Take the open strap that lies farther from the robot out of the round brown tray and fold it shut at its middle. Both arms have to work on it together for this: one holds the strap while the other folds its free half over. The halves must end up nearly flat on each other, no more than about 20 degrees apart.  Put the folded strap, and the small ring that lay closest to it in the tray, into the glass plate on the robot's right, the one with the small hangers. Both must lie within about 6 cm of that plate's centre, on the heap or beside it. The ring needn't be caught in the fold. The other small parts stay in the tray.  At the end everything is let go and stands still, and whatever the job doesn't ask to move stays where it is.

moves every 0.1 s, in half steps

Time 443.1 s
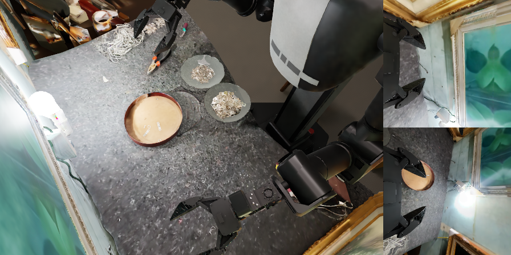C562 R457676415440555442429496570093e566672465 L487681266411528463461499592093e616676332

R504526480504496496460
R508552459509492493460
R514578436513488489460
R517592426515486485460
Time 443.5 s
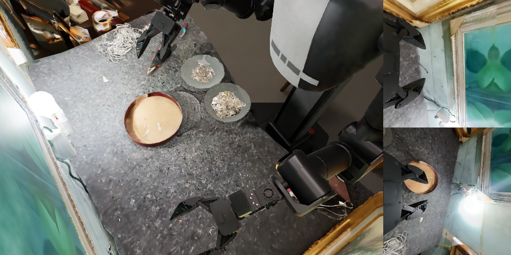C562 R459687406446562443425496566051e563671466 L487681266411528463461499592093e616676332

R517596420515484485460e455500510
R515592420515484487470e450500505
R515594422515484487484
R513594423515484487495
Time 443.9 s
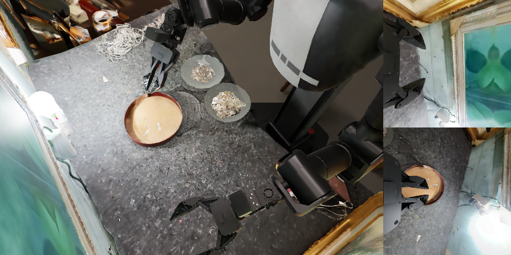C562 R461704393457572445419497558017e555672466 L487681266411528463461499592093e616676332

R508590429513486487500
R504582433513486487500
R499564450511490491500
R495548462508492495500
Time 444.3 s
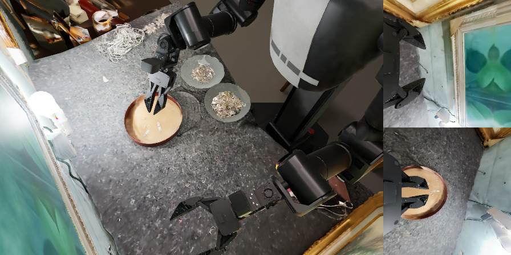C562 R463722380469580448413499550017e545673459 L487681266411528463461499592093e616676332

R494534476506496495500
R494524482504496496500
R495510490
R500504496
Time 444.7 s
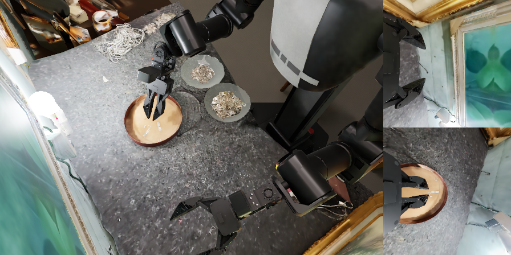C562 R462726377472582449412500548017e541673456 L487681266411528463461499592093e616676332

hold
hold
R490516481500502500500
R478530462
R483542463
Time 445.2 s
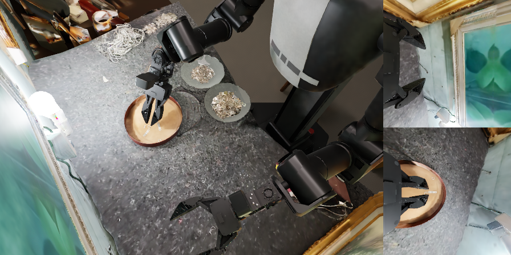C562 R459730372472582450413500549017e541673452 L487681266411528463461499592093e616676332

R488548477500504500500
R497538492
R502520498e491496509
R496508502e484494518
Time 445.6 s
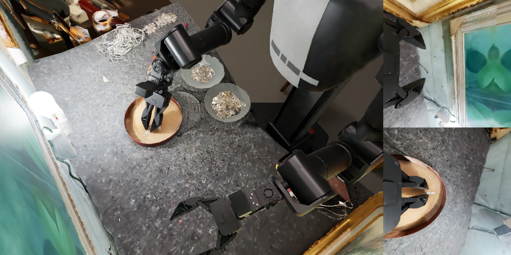C562 R459736370471582450414500551017e540674450 L487681266411528463461499592093e616676332

R496508504
R500504500
R502504502
R502504502
R502504502
R502504502
R502504502
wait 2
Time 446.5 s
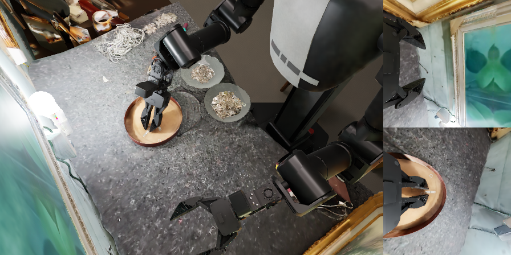C562 R458736370471581450414500550017e539673451 L487681266411528463461499592093e616676332

R502502502502500500484 L502508526510504499460
R502502502502500500484 L505516550522508496460
R500504502500500500489 L508524584535512493460e506500503
R500502504500500500493 L509526602544514494460e504500504
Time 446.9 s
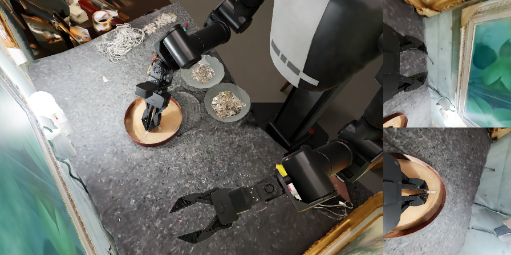C562 R458736370471581450413500550007e539673452 L488686280410537476467482593052e616676334

R502492504500496498493e482492522 L510532610545516492460
R502480504498492498493e474488528 L510534614549516492468
R498470500494476501493 L506530616551516491481
R501464494488464501493 L504528614549516492493e478500520
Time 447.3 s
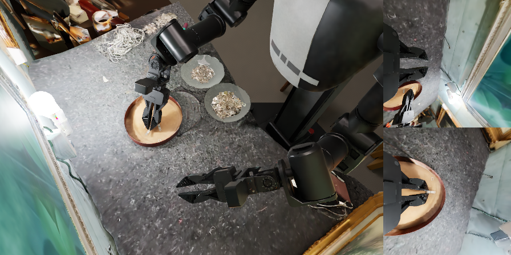C562 R460733370478580444408503539007e534670458 L490693305412547503477451584016e613676339

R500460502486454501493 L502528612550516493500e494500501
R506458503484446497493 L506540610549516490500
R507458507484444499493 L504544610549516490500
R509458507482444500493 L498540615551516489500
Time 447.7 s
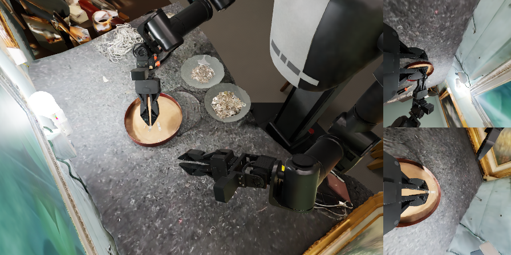C562 R463725370505572431400507500007e523663468 L490699328416546530482425564016e611676340

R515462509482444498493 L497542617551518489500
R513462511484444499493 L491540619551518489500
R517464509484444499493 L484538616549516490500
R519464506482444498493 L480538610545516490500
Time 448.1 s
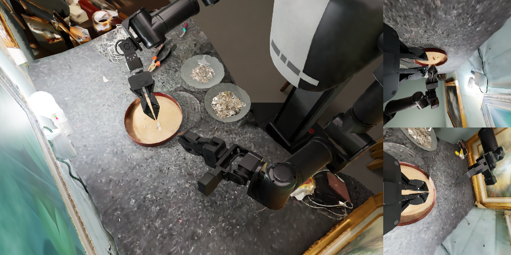C562 R468717373536563431409506458001e513657466 L488706352424536555483408536016e607676338

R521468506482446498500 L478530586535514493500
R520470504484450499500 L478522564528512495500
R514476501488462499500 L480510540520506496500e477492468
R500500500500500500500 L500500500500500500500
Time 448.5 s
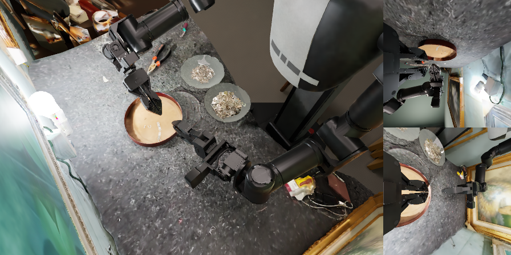C562 R472713374555556439425502434000e506655455 L484709363428527564482404520016e602675335

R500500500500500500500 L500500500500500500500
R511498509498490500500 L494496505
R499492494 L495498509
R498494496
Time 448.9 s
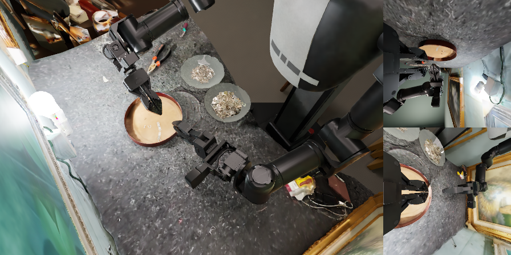C562 R473714375557556439426503433000e506655455 L484709363428526565482404519016e602675334

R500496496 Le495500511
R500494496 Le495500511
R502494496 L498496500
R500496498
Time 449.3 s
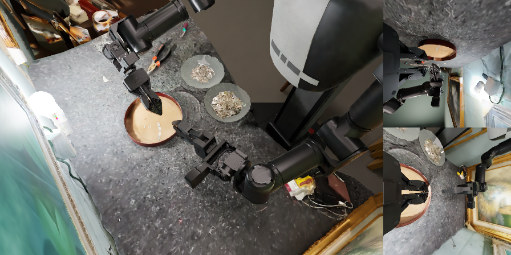C562 R473713374557556440426502433000e506655455 L484709363428526565482403519016e602675335

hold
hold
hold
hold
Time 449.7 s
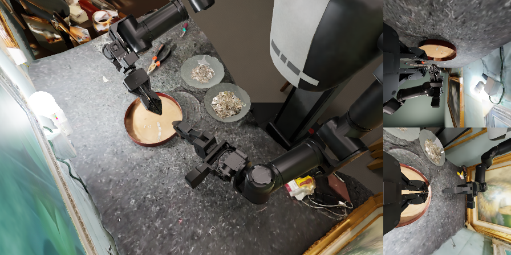C562 R473713375557556440426502433000e506655456 L484709363428526565482404519016e602675335

hold
R497504494504510502516
R497508490508520503516
R499522494513532507514
R500530496517540507505
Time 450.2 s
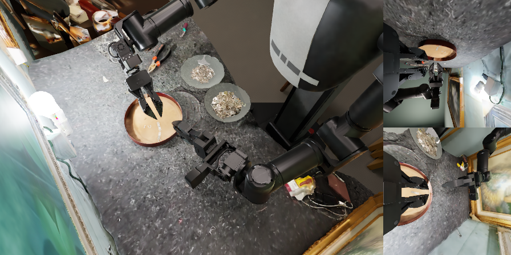C562 R471715372546560435417503445014e509656462 L484709363428526565482404519016e602675335

R504536500521544506500
R504534498521548508500
R506534499519548508500
R506534501519548508500
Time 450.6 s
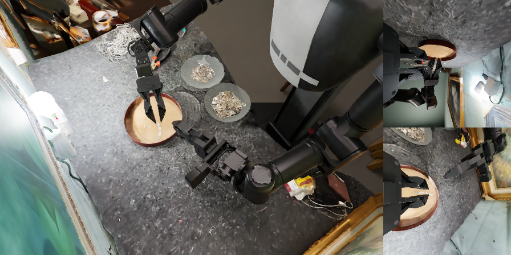C562 R469723372515573433402504483015e521660471 L484709363428526565482404519016e602675335

R506532499519546508500
R508528497517544507500
R508522497512534505500
R506516497508524503500
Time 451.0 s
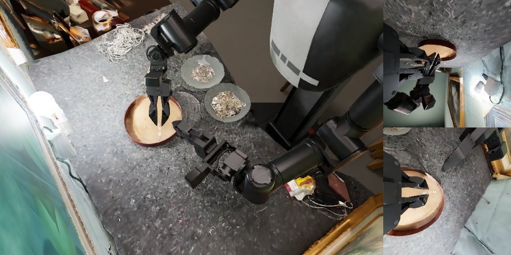C562 R470728372493580441401500512015e529665469 L484709363428526565482404519016e602675335

R502508500504512502500
R504504500
R500502502
R498502504
R498502502
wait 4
R499512490502496500500
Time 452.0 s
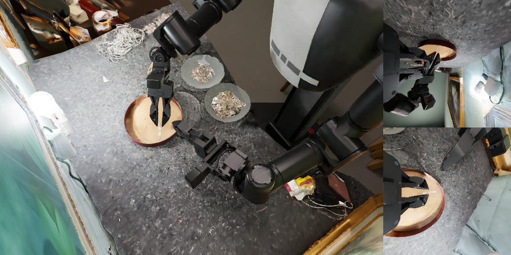C562 R470729371491581442401500515015e530666468 L484709363428526565482404519016e602675335

R496524480502492500500
R496528480502490500500
R499530490502492500500
R500524496
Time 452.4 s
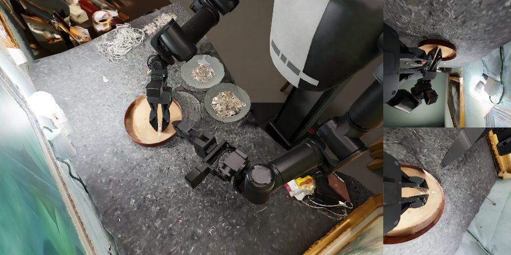C562 R470735369494582443400500509015e528666465 L484709363428526565482404519016e602675335

R500516498
R498508498
R498506498
R500504500
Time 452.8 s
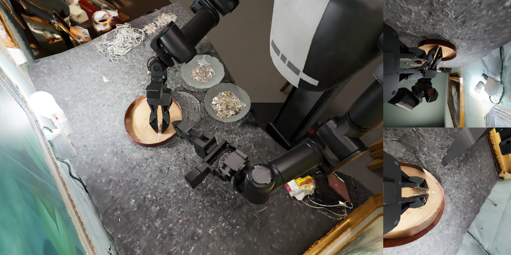C562 R469736368495582443400499509015e528666465 L484709363428526565482404519016e602675335

R500504502
R500504502
R500504502
R500504502
R502504502
R502504502
R502504502
R502504502502500500485
R502504502502500500485
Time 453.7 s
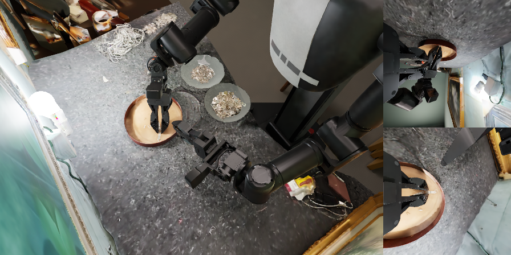C562 R469736368495582443400499509010e528666465 L484709363428526565482404519016e602675335

R500504504502500500490
R498504504500500500493
R498504504500500500493
R500504504502502500493
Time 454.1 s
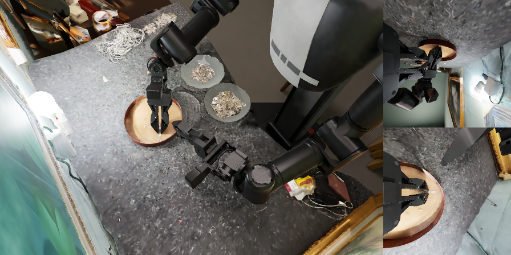C562 R469736368494582443400499508007e528666465 L484709363428526565482404519016e602675335

R500504504
R500504504
R500492504498496498493
R500480504498490498493
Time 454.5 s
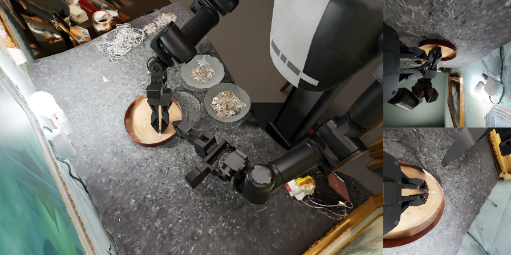C562 R470736368496582443400500507007e527666465 L484709363428526565482404519016e602675335

R500466504490476497493
R500454496484464495493 Le513498471
R495452509481456494493 Le517498462
R497444508477448492493 L506512501
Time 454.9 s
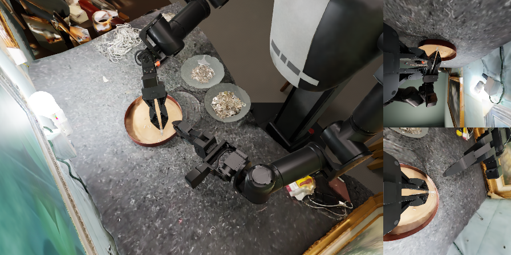C562 R472727368518574435403504478007e520661468 L484709363428526565482404520016e603675331

R495446516477446492493 L498502504
R493446517477446492493 L494500503502500500500
R496448518479448492493 L496504502e506492457
R497450516479450492493 L496504504502502498500e507490449
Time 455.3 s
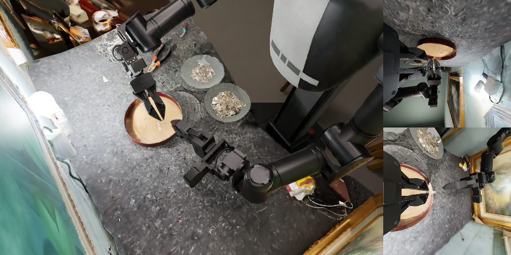C562 R474717373549561438420503440007e509656462 L483709363428525565483403518016e603674329

R497460510481462494493 L505516506500504496500
R495468507486472495493 L501512506
R496482502494486499493 L500508500
R494490497 L500504498e504494476
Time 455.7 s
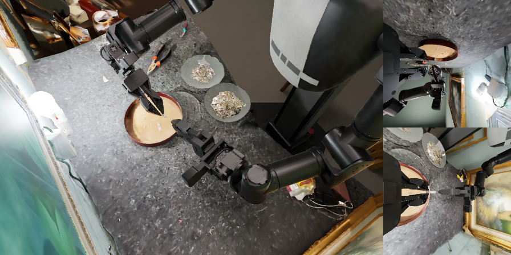C562 R474712374561555442431501428007e503653452 L483710365430526566482403519016e603673326

R498496498 L500504498e504494476
R498496500 L504508498
R498496500 L504506498
R498496500 L502504496
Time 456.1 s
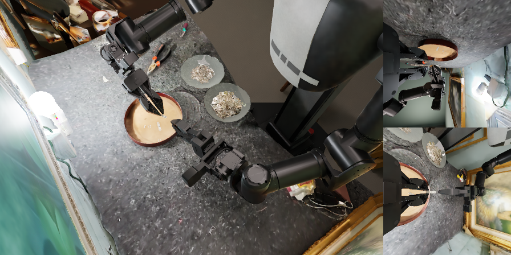C562 R473712374560555443431501428007e503653452 L483710365430526566482403519016e603673325

L502504498
hold
hold
hold
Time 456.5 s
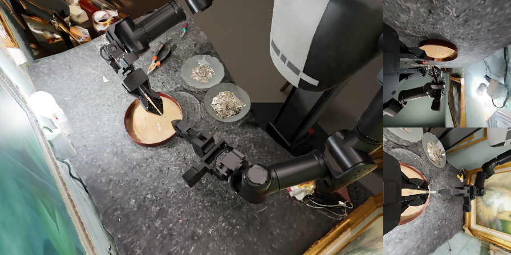C562 R473712374560555442431500428007e503653452 L483711364430526566481404519016e603673324

hold
hold
L485506511
L470514523
L469504531
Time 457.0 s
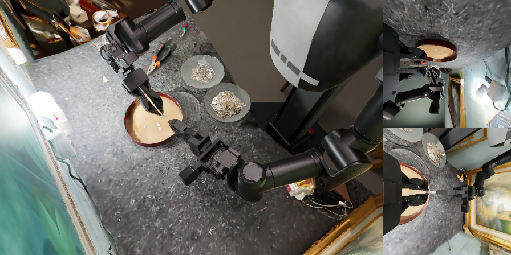C562 R473712374560555442431500428007e503653452 L479712367429527566481404519016e601672324

L476492528e479492490
Re487486507 L482486520e488492481
Re485482509 L491490517
R500506504 L491492515
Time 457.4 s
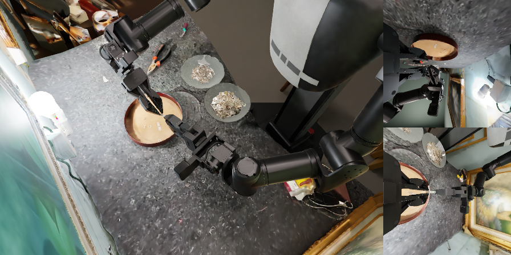C562 R473711374560555442431500428007e502651453 L476711370430527566481404519015e598671323

R502504498 L489492513
L487492515502502502494e487492487
R504500498 L489492515502502502494e488492483
L491496515
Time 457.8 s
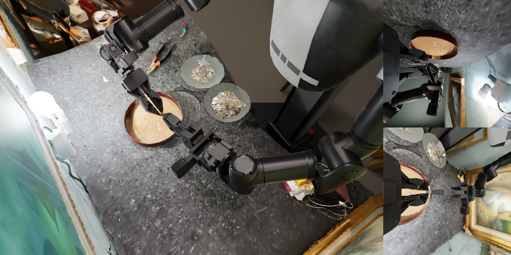C562 R473712374560555443431500428007e502651453 L474710372430526566481403518010e597671321

Re487484507 L493502515
Re485482507 L493502515
L495502514
L497502510e495494486
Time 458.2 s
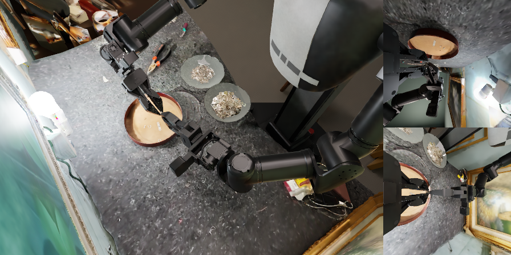C562 R473712375560556443431501428007e500649455 L473711373430526566481403518010e596670321

R502496496 L497500508e497494486
R503496494 L501500506498502500490
R503496494 L501500506500500500490
R503496494 L501500506500500500491
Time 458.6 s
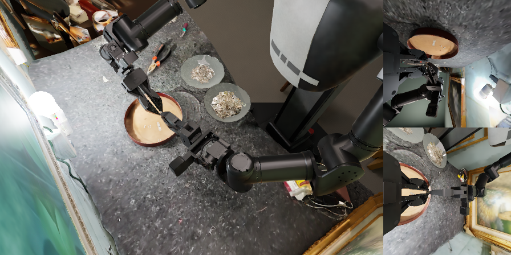C562 R473712375560556443431501428007e500649455 L473711373430526566481403518009e595670319

R503496494 L501500506500500500491
R503496494 L501500506500502500491
R503496494496500498514 L504498502
R503496494496500498509 L506498499
R504496496498500498507 L508496497
R498500500 L506498497
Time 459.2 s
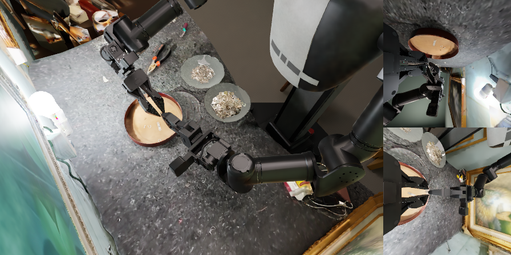C562 R474712374561555442431500427016e500649454 L474710372430526567482403519001e596669319

Re490488505 Le505496488
Re493488507 Le503496488
R501502506
R500500500 L500498504
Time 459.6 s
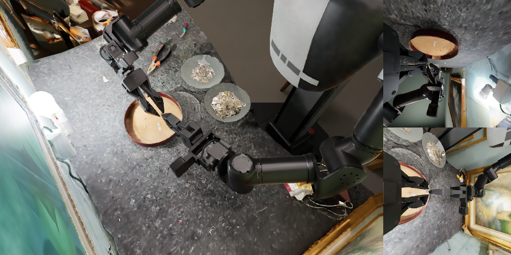C562 R473712374561555442431500428016e499648454 L474711372430527567481404519001e596669317

hold
hold
hold
hold
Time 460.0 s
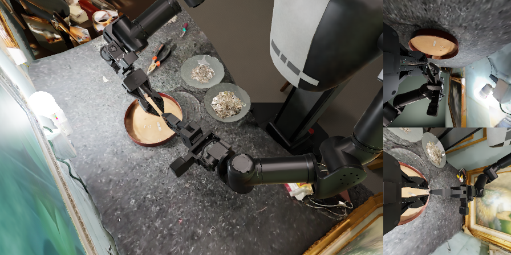C562 R473712374561555442431500428016e499648454 L474710372430526567481404519001e596669317

hold
R500500500500500500484
R500500500500500500484
R500500500500500500490
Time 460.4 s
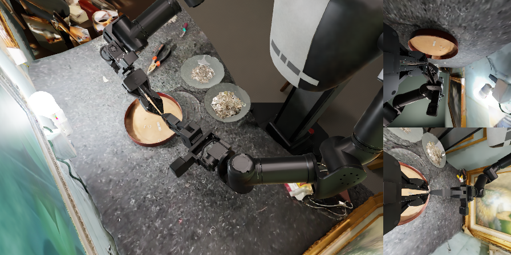C562 R473712374561555442431500428008e499648454 L474710372430526566481404519001e596669317

R500500500500500500493
R500500500500500500493
R500500500500500500493
L502498502500500500514
L502498502500500500510
L502500500502500500507
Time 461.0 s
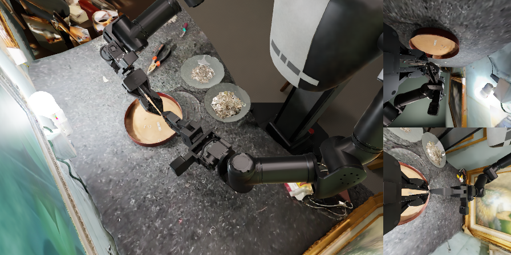C562 R473712374561555442431500428008e499648455 L474710373430526567482403518009e596669317

L497504494
L497504494
L498498496
hold
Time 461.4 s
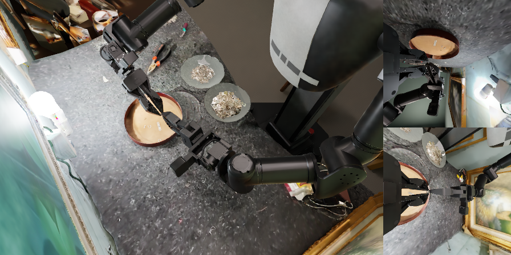C562 R473712374561555442431500428008e499648455 L474710373430526567481403518009e596669317

L505496491
L514496483
R514502525502502502493 L517488462498488498500
R528504548504502504493 L513482447497478494500
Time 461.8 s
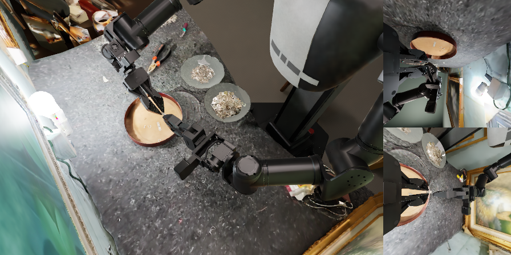C562 R475712377559556442430500428008e500647460 L476708368427527563479404518009e601670317

R550510584509504505493 L499464422497466494500
R565512601509504507493 L485454403495456494500
R575518618511504507493 L480450407495458494500
R577520618511504507493 L481456425498466496500e529506509
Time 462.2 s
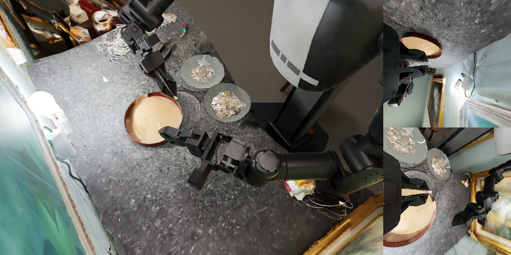C562 R486714396553562443427499431008e507638484 L472700349414533539470406514009e612673320

R577522618511504507493 L483464445500474498500e514502503
R577524618513504507493 L491480463498482498500
R577530618512506505493 L497492484500492498500
R577534618512506505493 L500496496
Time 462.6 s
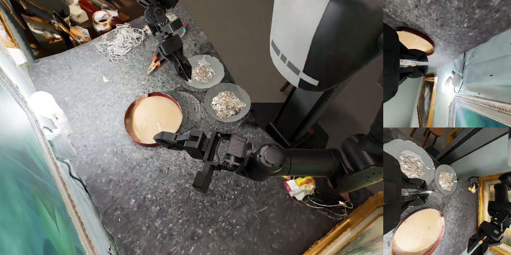C562 R499719418546569445424499435008e512620500 L470696343411534529467406511009e614673320

R577546616512504505493
R574552612512504505493
R560552587510504503493 Le501496486
R544550566508502501493 Le501494484
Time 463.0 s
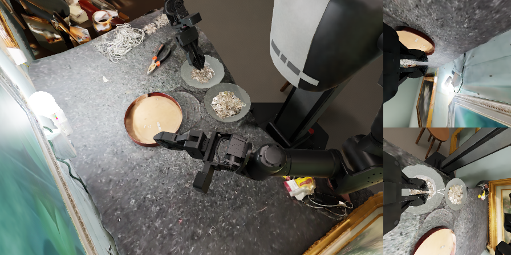C562 R510728437541575448422499437008e514610503 L470696343411534529467406510009e614673320

R523540536504502502493
R514534521504502502493
R507524507
R505520506
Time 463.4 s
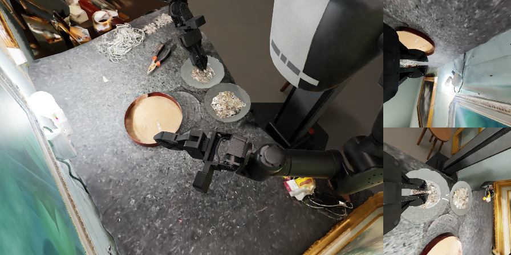C562 R513734441540576449421500438008e514612503 L471696343411534529467406511009e614672319

R502510502
R502504502
hold
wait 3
R502500500502500500514
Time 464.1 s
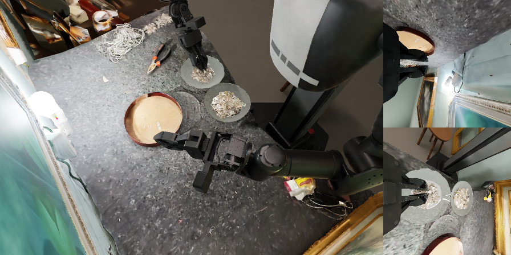C562 R513735441540577449421500438008e515613503 L471696343411534529467406511009e614672319

R502498500502500500514
R495478494500500502511
R489460491
R465446463504504502500
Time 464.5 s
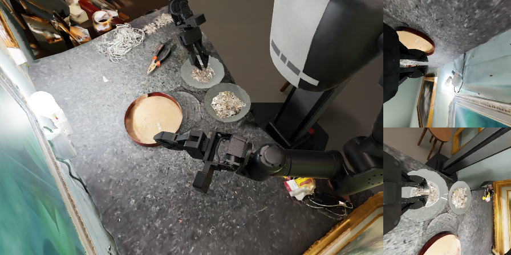C562 R512730440539577450421501439020e513609503 L471696343411534529467406511009e614672319

R444440437506506503500
R423442409503504506500
R415454401503504506500
R408466390501506506500
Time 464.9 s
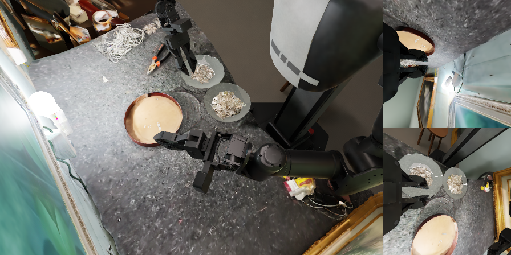C562 R497722424536581453419502442020e512610501 L471696343411534529467406511009e614672319

R405472386501506506500
R405480386503506508500
R403484386503506508500
R405492386501506506500e481616419
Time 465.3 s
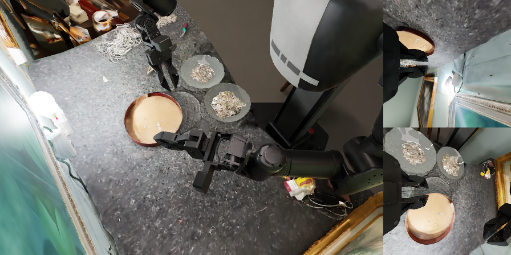C562 R479720404532584455417502445020e509629492 L471696343411534529467406511009e614672319

R403498386501506506500e475606402
R408510390503508506500
R412516395503508506500
R436526419502506504500
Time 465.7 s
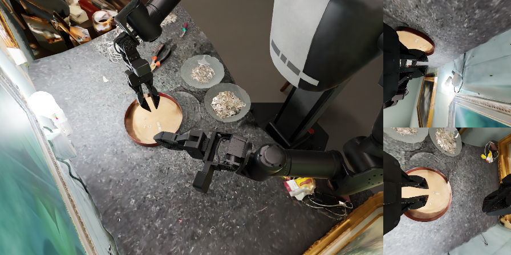C562 R463724383527586456414500448020e504645472 L471696343411534529467406511009e614672319

R455530442502504504500
R475530470
R488524481502502502500
R493514495
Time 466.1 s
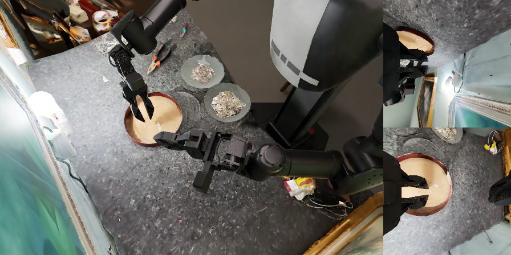C562 R458730377525587457414500449020e502648463 L471696343411534529467406511009e614672319

R498502496
R496498500
R496498500
R496498500
R496498500
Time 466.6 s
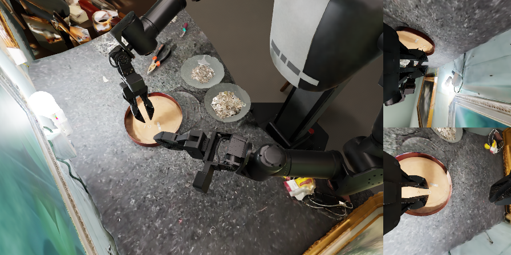C562 R458730377525587457414500450020e502648462 L471696343411534529467406511009e614672319

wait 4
R503510492
R509520483
R512528483
R509530491
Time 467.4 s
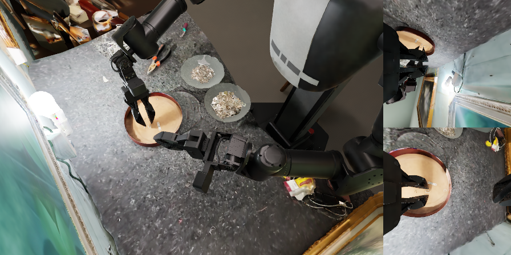C562 R459734375524587457413499450020e502649460 L471696343411534529467406511009e614672319

R504522498
R502516498
R502510498
R502508498
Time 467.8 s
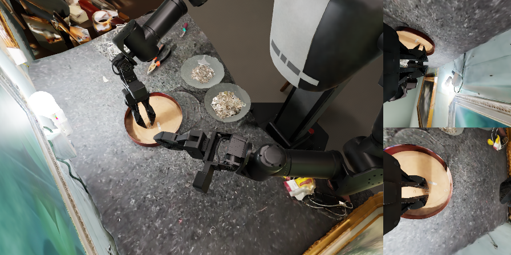C562 R459736375524587457413499450020e502650458 L471696343411534529467406511009e614672318

R502506500
R502504500
R502504502
R504504502
R504504502
R502504502
R502504502
R502504502
R504502502
R506500501
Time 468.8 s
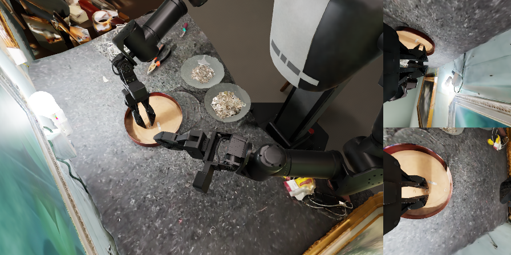C562 R459736374524587457413499450020e502650458 L471696343411534529467406511009e614672318

R506500501500500498480
R504502500500500498480
R502502500500500500487
R502502500500500500491
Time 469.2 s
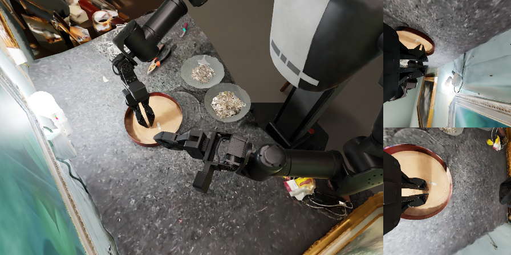C562 R459736374525587457413499450010e502650458 L471696343411534529467406511009e614672318

R502502502500500500491
R502502502500500500491
R505484506
R507466507
R522444526
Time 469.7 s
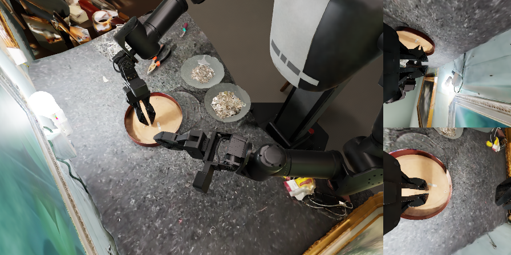C562 R460734376524587457413500450010e502650461 L471696343411534529467406511009e614672318

R538434543
R559444573
R574454586
R581472599
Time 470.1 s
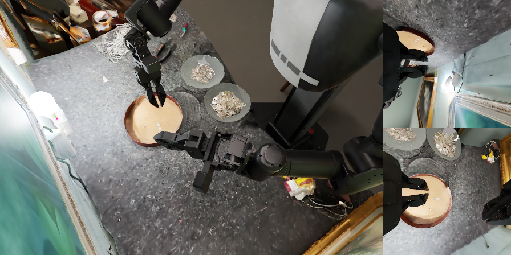C562 R472722391524587456413499451010e508640483 L471696343411534529467406511009e614672318

R585480599
R586492603e538412591
R588498605e527388576
R588510605
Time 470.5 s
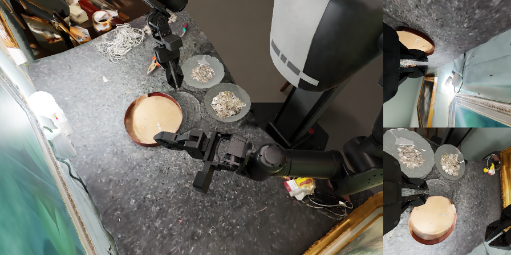C562 R488720410523586455413497451010e514620500 L471696343411534529467406511009e614672318

R588518606
R588534605506498495491
R588544605508498495491
R568546580504498496491
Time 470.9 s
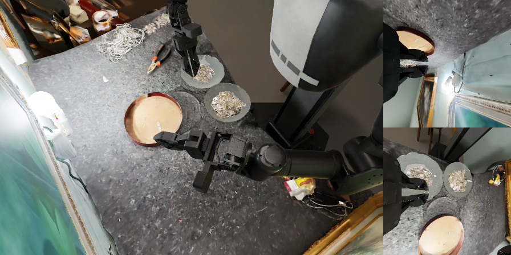C562 R503727429524587456413499450010e508598500 L471696343411534529467406511009e614672318

R545544558
R523536528
R513528513
R504518504
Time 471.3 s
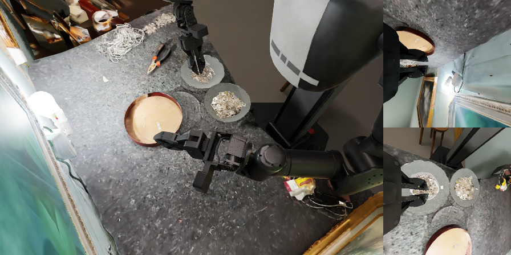C562 R508734436525587457414500450010e510601501 L471696343411534529467406511009e614672318

R502514498
R500506496
hold
R498498498
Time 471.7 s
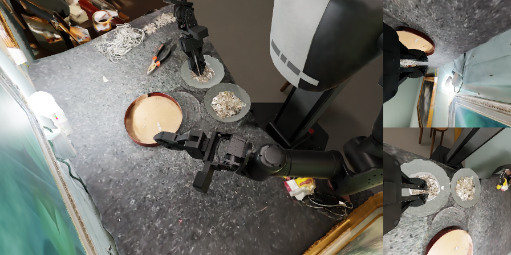C562 R508735436525587457414500450010e511604502 L471696343411534529467406511009e614672318

R498498496
R498498496
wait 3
R500498498500500500514
R500498500500500500513
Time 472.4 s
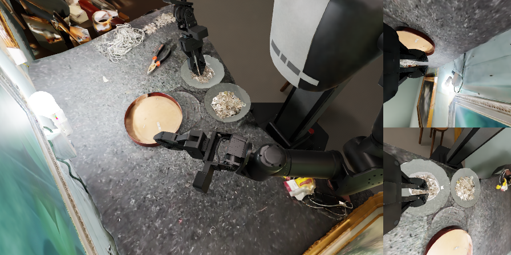C562 R508735435525587457414500449014e510603501 L471696343411534529467406511009e614672318

R498482500500500500511
R498468502
R495446509500500500540
R495432516500500500540
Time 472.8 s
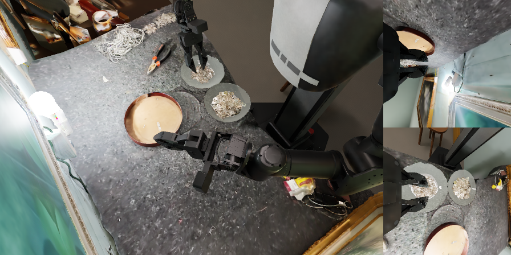C562 R507727436525586456413499450040e507593498 L471696343411534529467406511009e614672318

R490434523502500500539
R490440525502500500521
R490452521502500500510
R491464517
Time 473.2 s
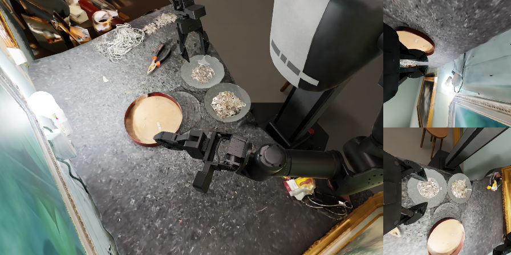C562 R505717440525587457414500450069e504580492 L471696343411534529467406511009e614672318

R497482508
R500494504
hold
hold
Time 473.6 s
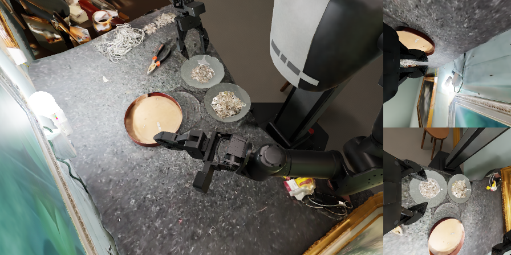C562 R505714441525587457414500450069e504577491 L471696343411534529467406511009e614672318

hold
hold
hold
hold
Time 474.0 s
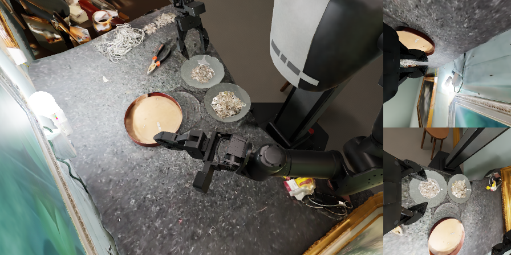C562 R505714441525587457414500450069e504577491 L471696343411534529467406511009e614672318

hold
hold
hold
hold
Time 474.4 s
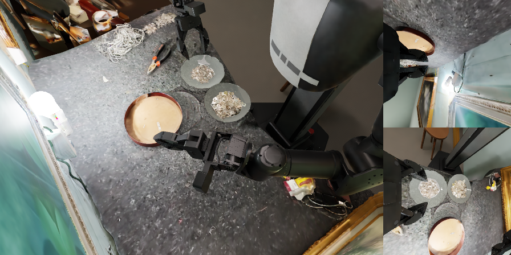C562 R505714441525587457414500450069e504577491 L471696343411534529467406511009e614672318

hold
hold
hold
hold
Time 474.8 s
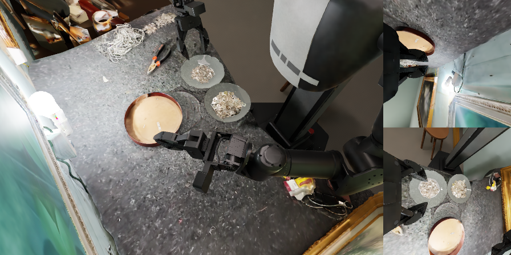C562 R505714441525587457414500450069e504577491 L471696343411534529467406511009e614672318

done
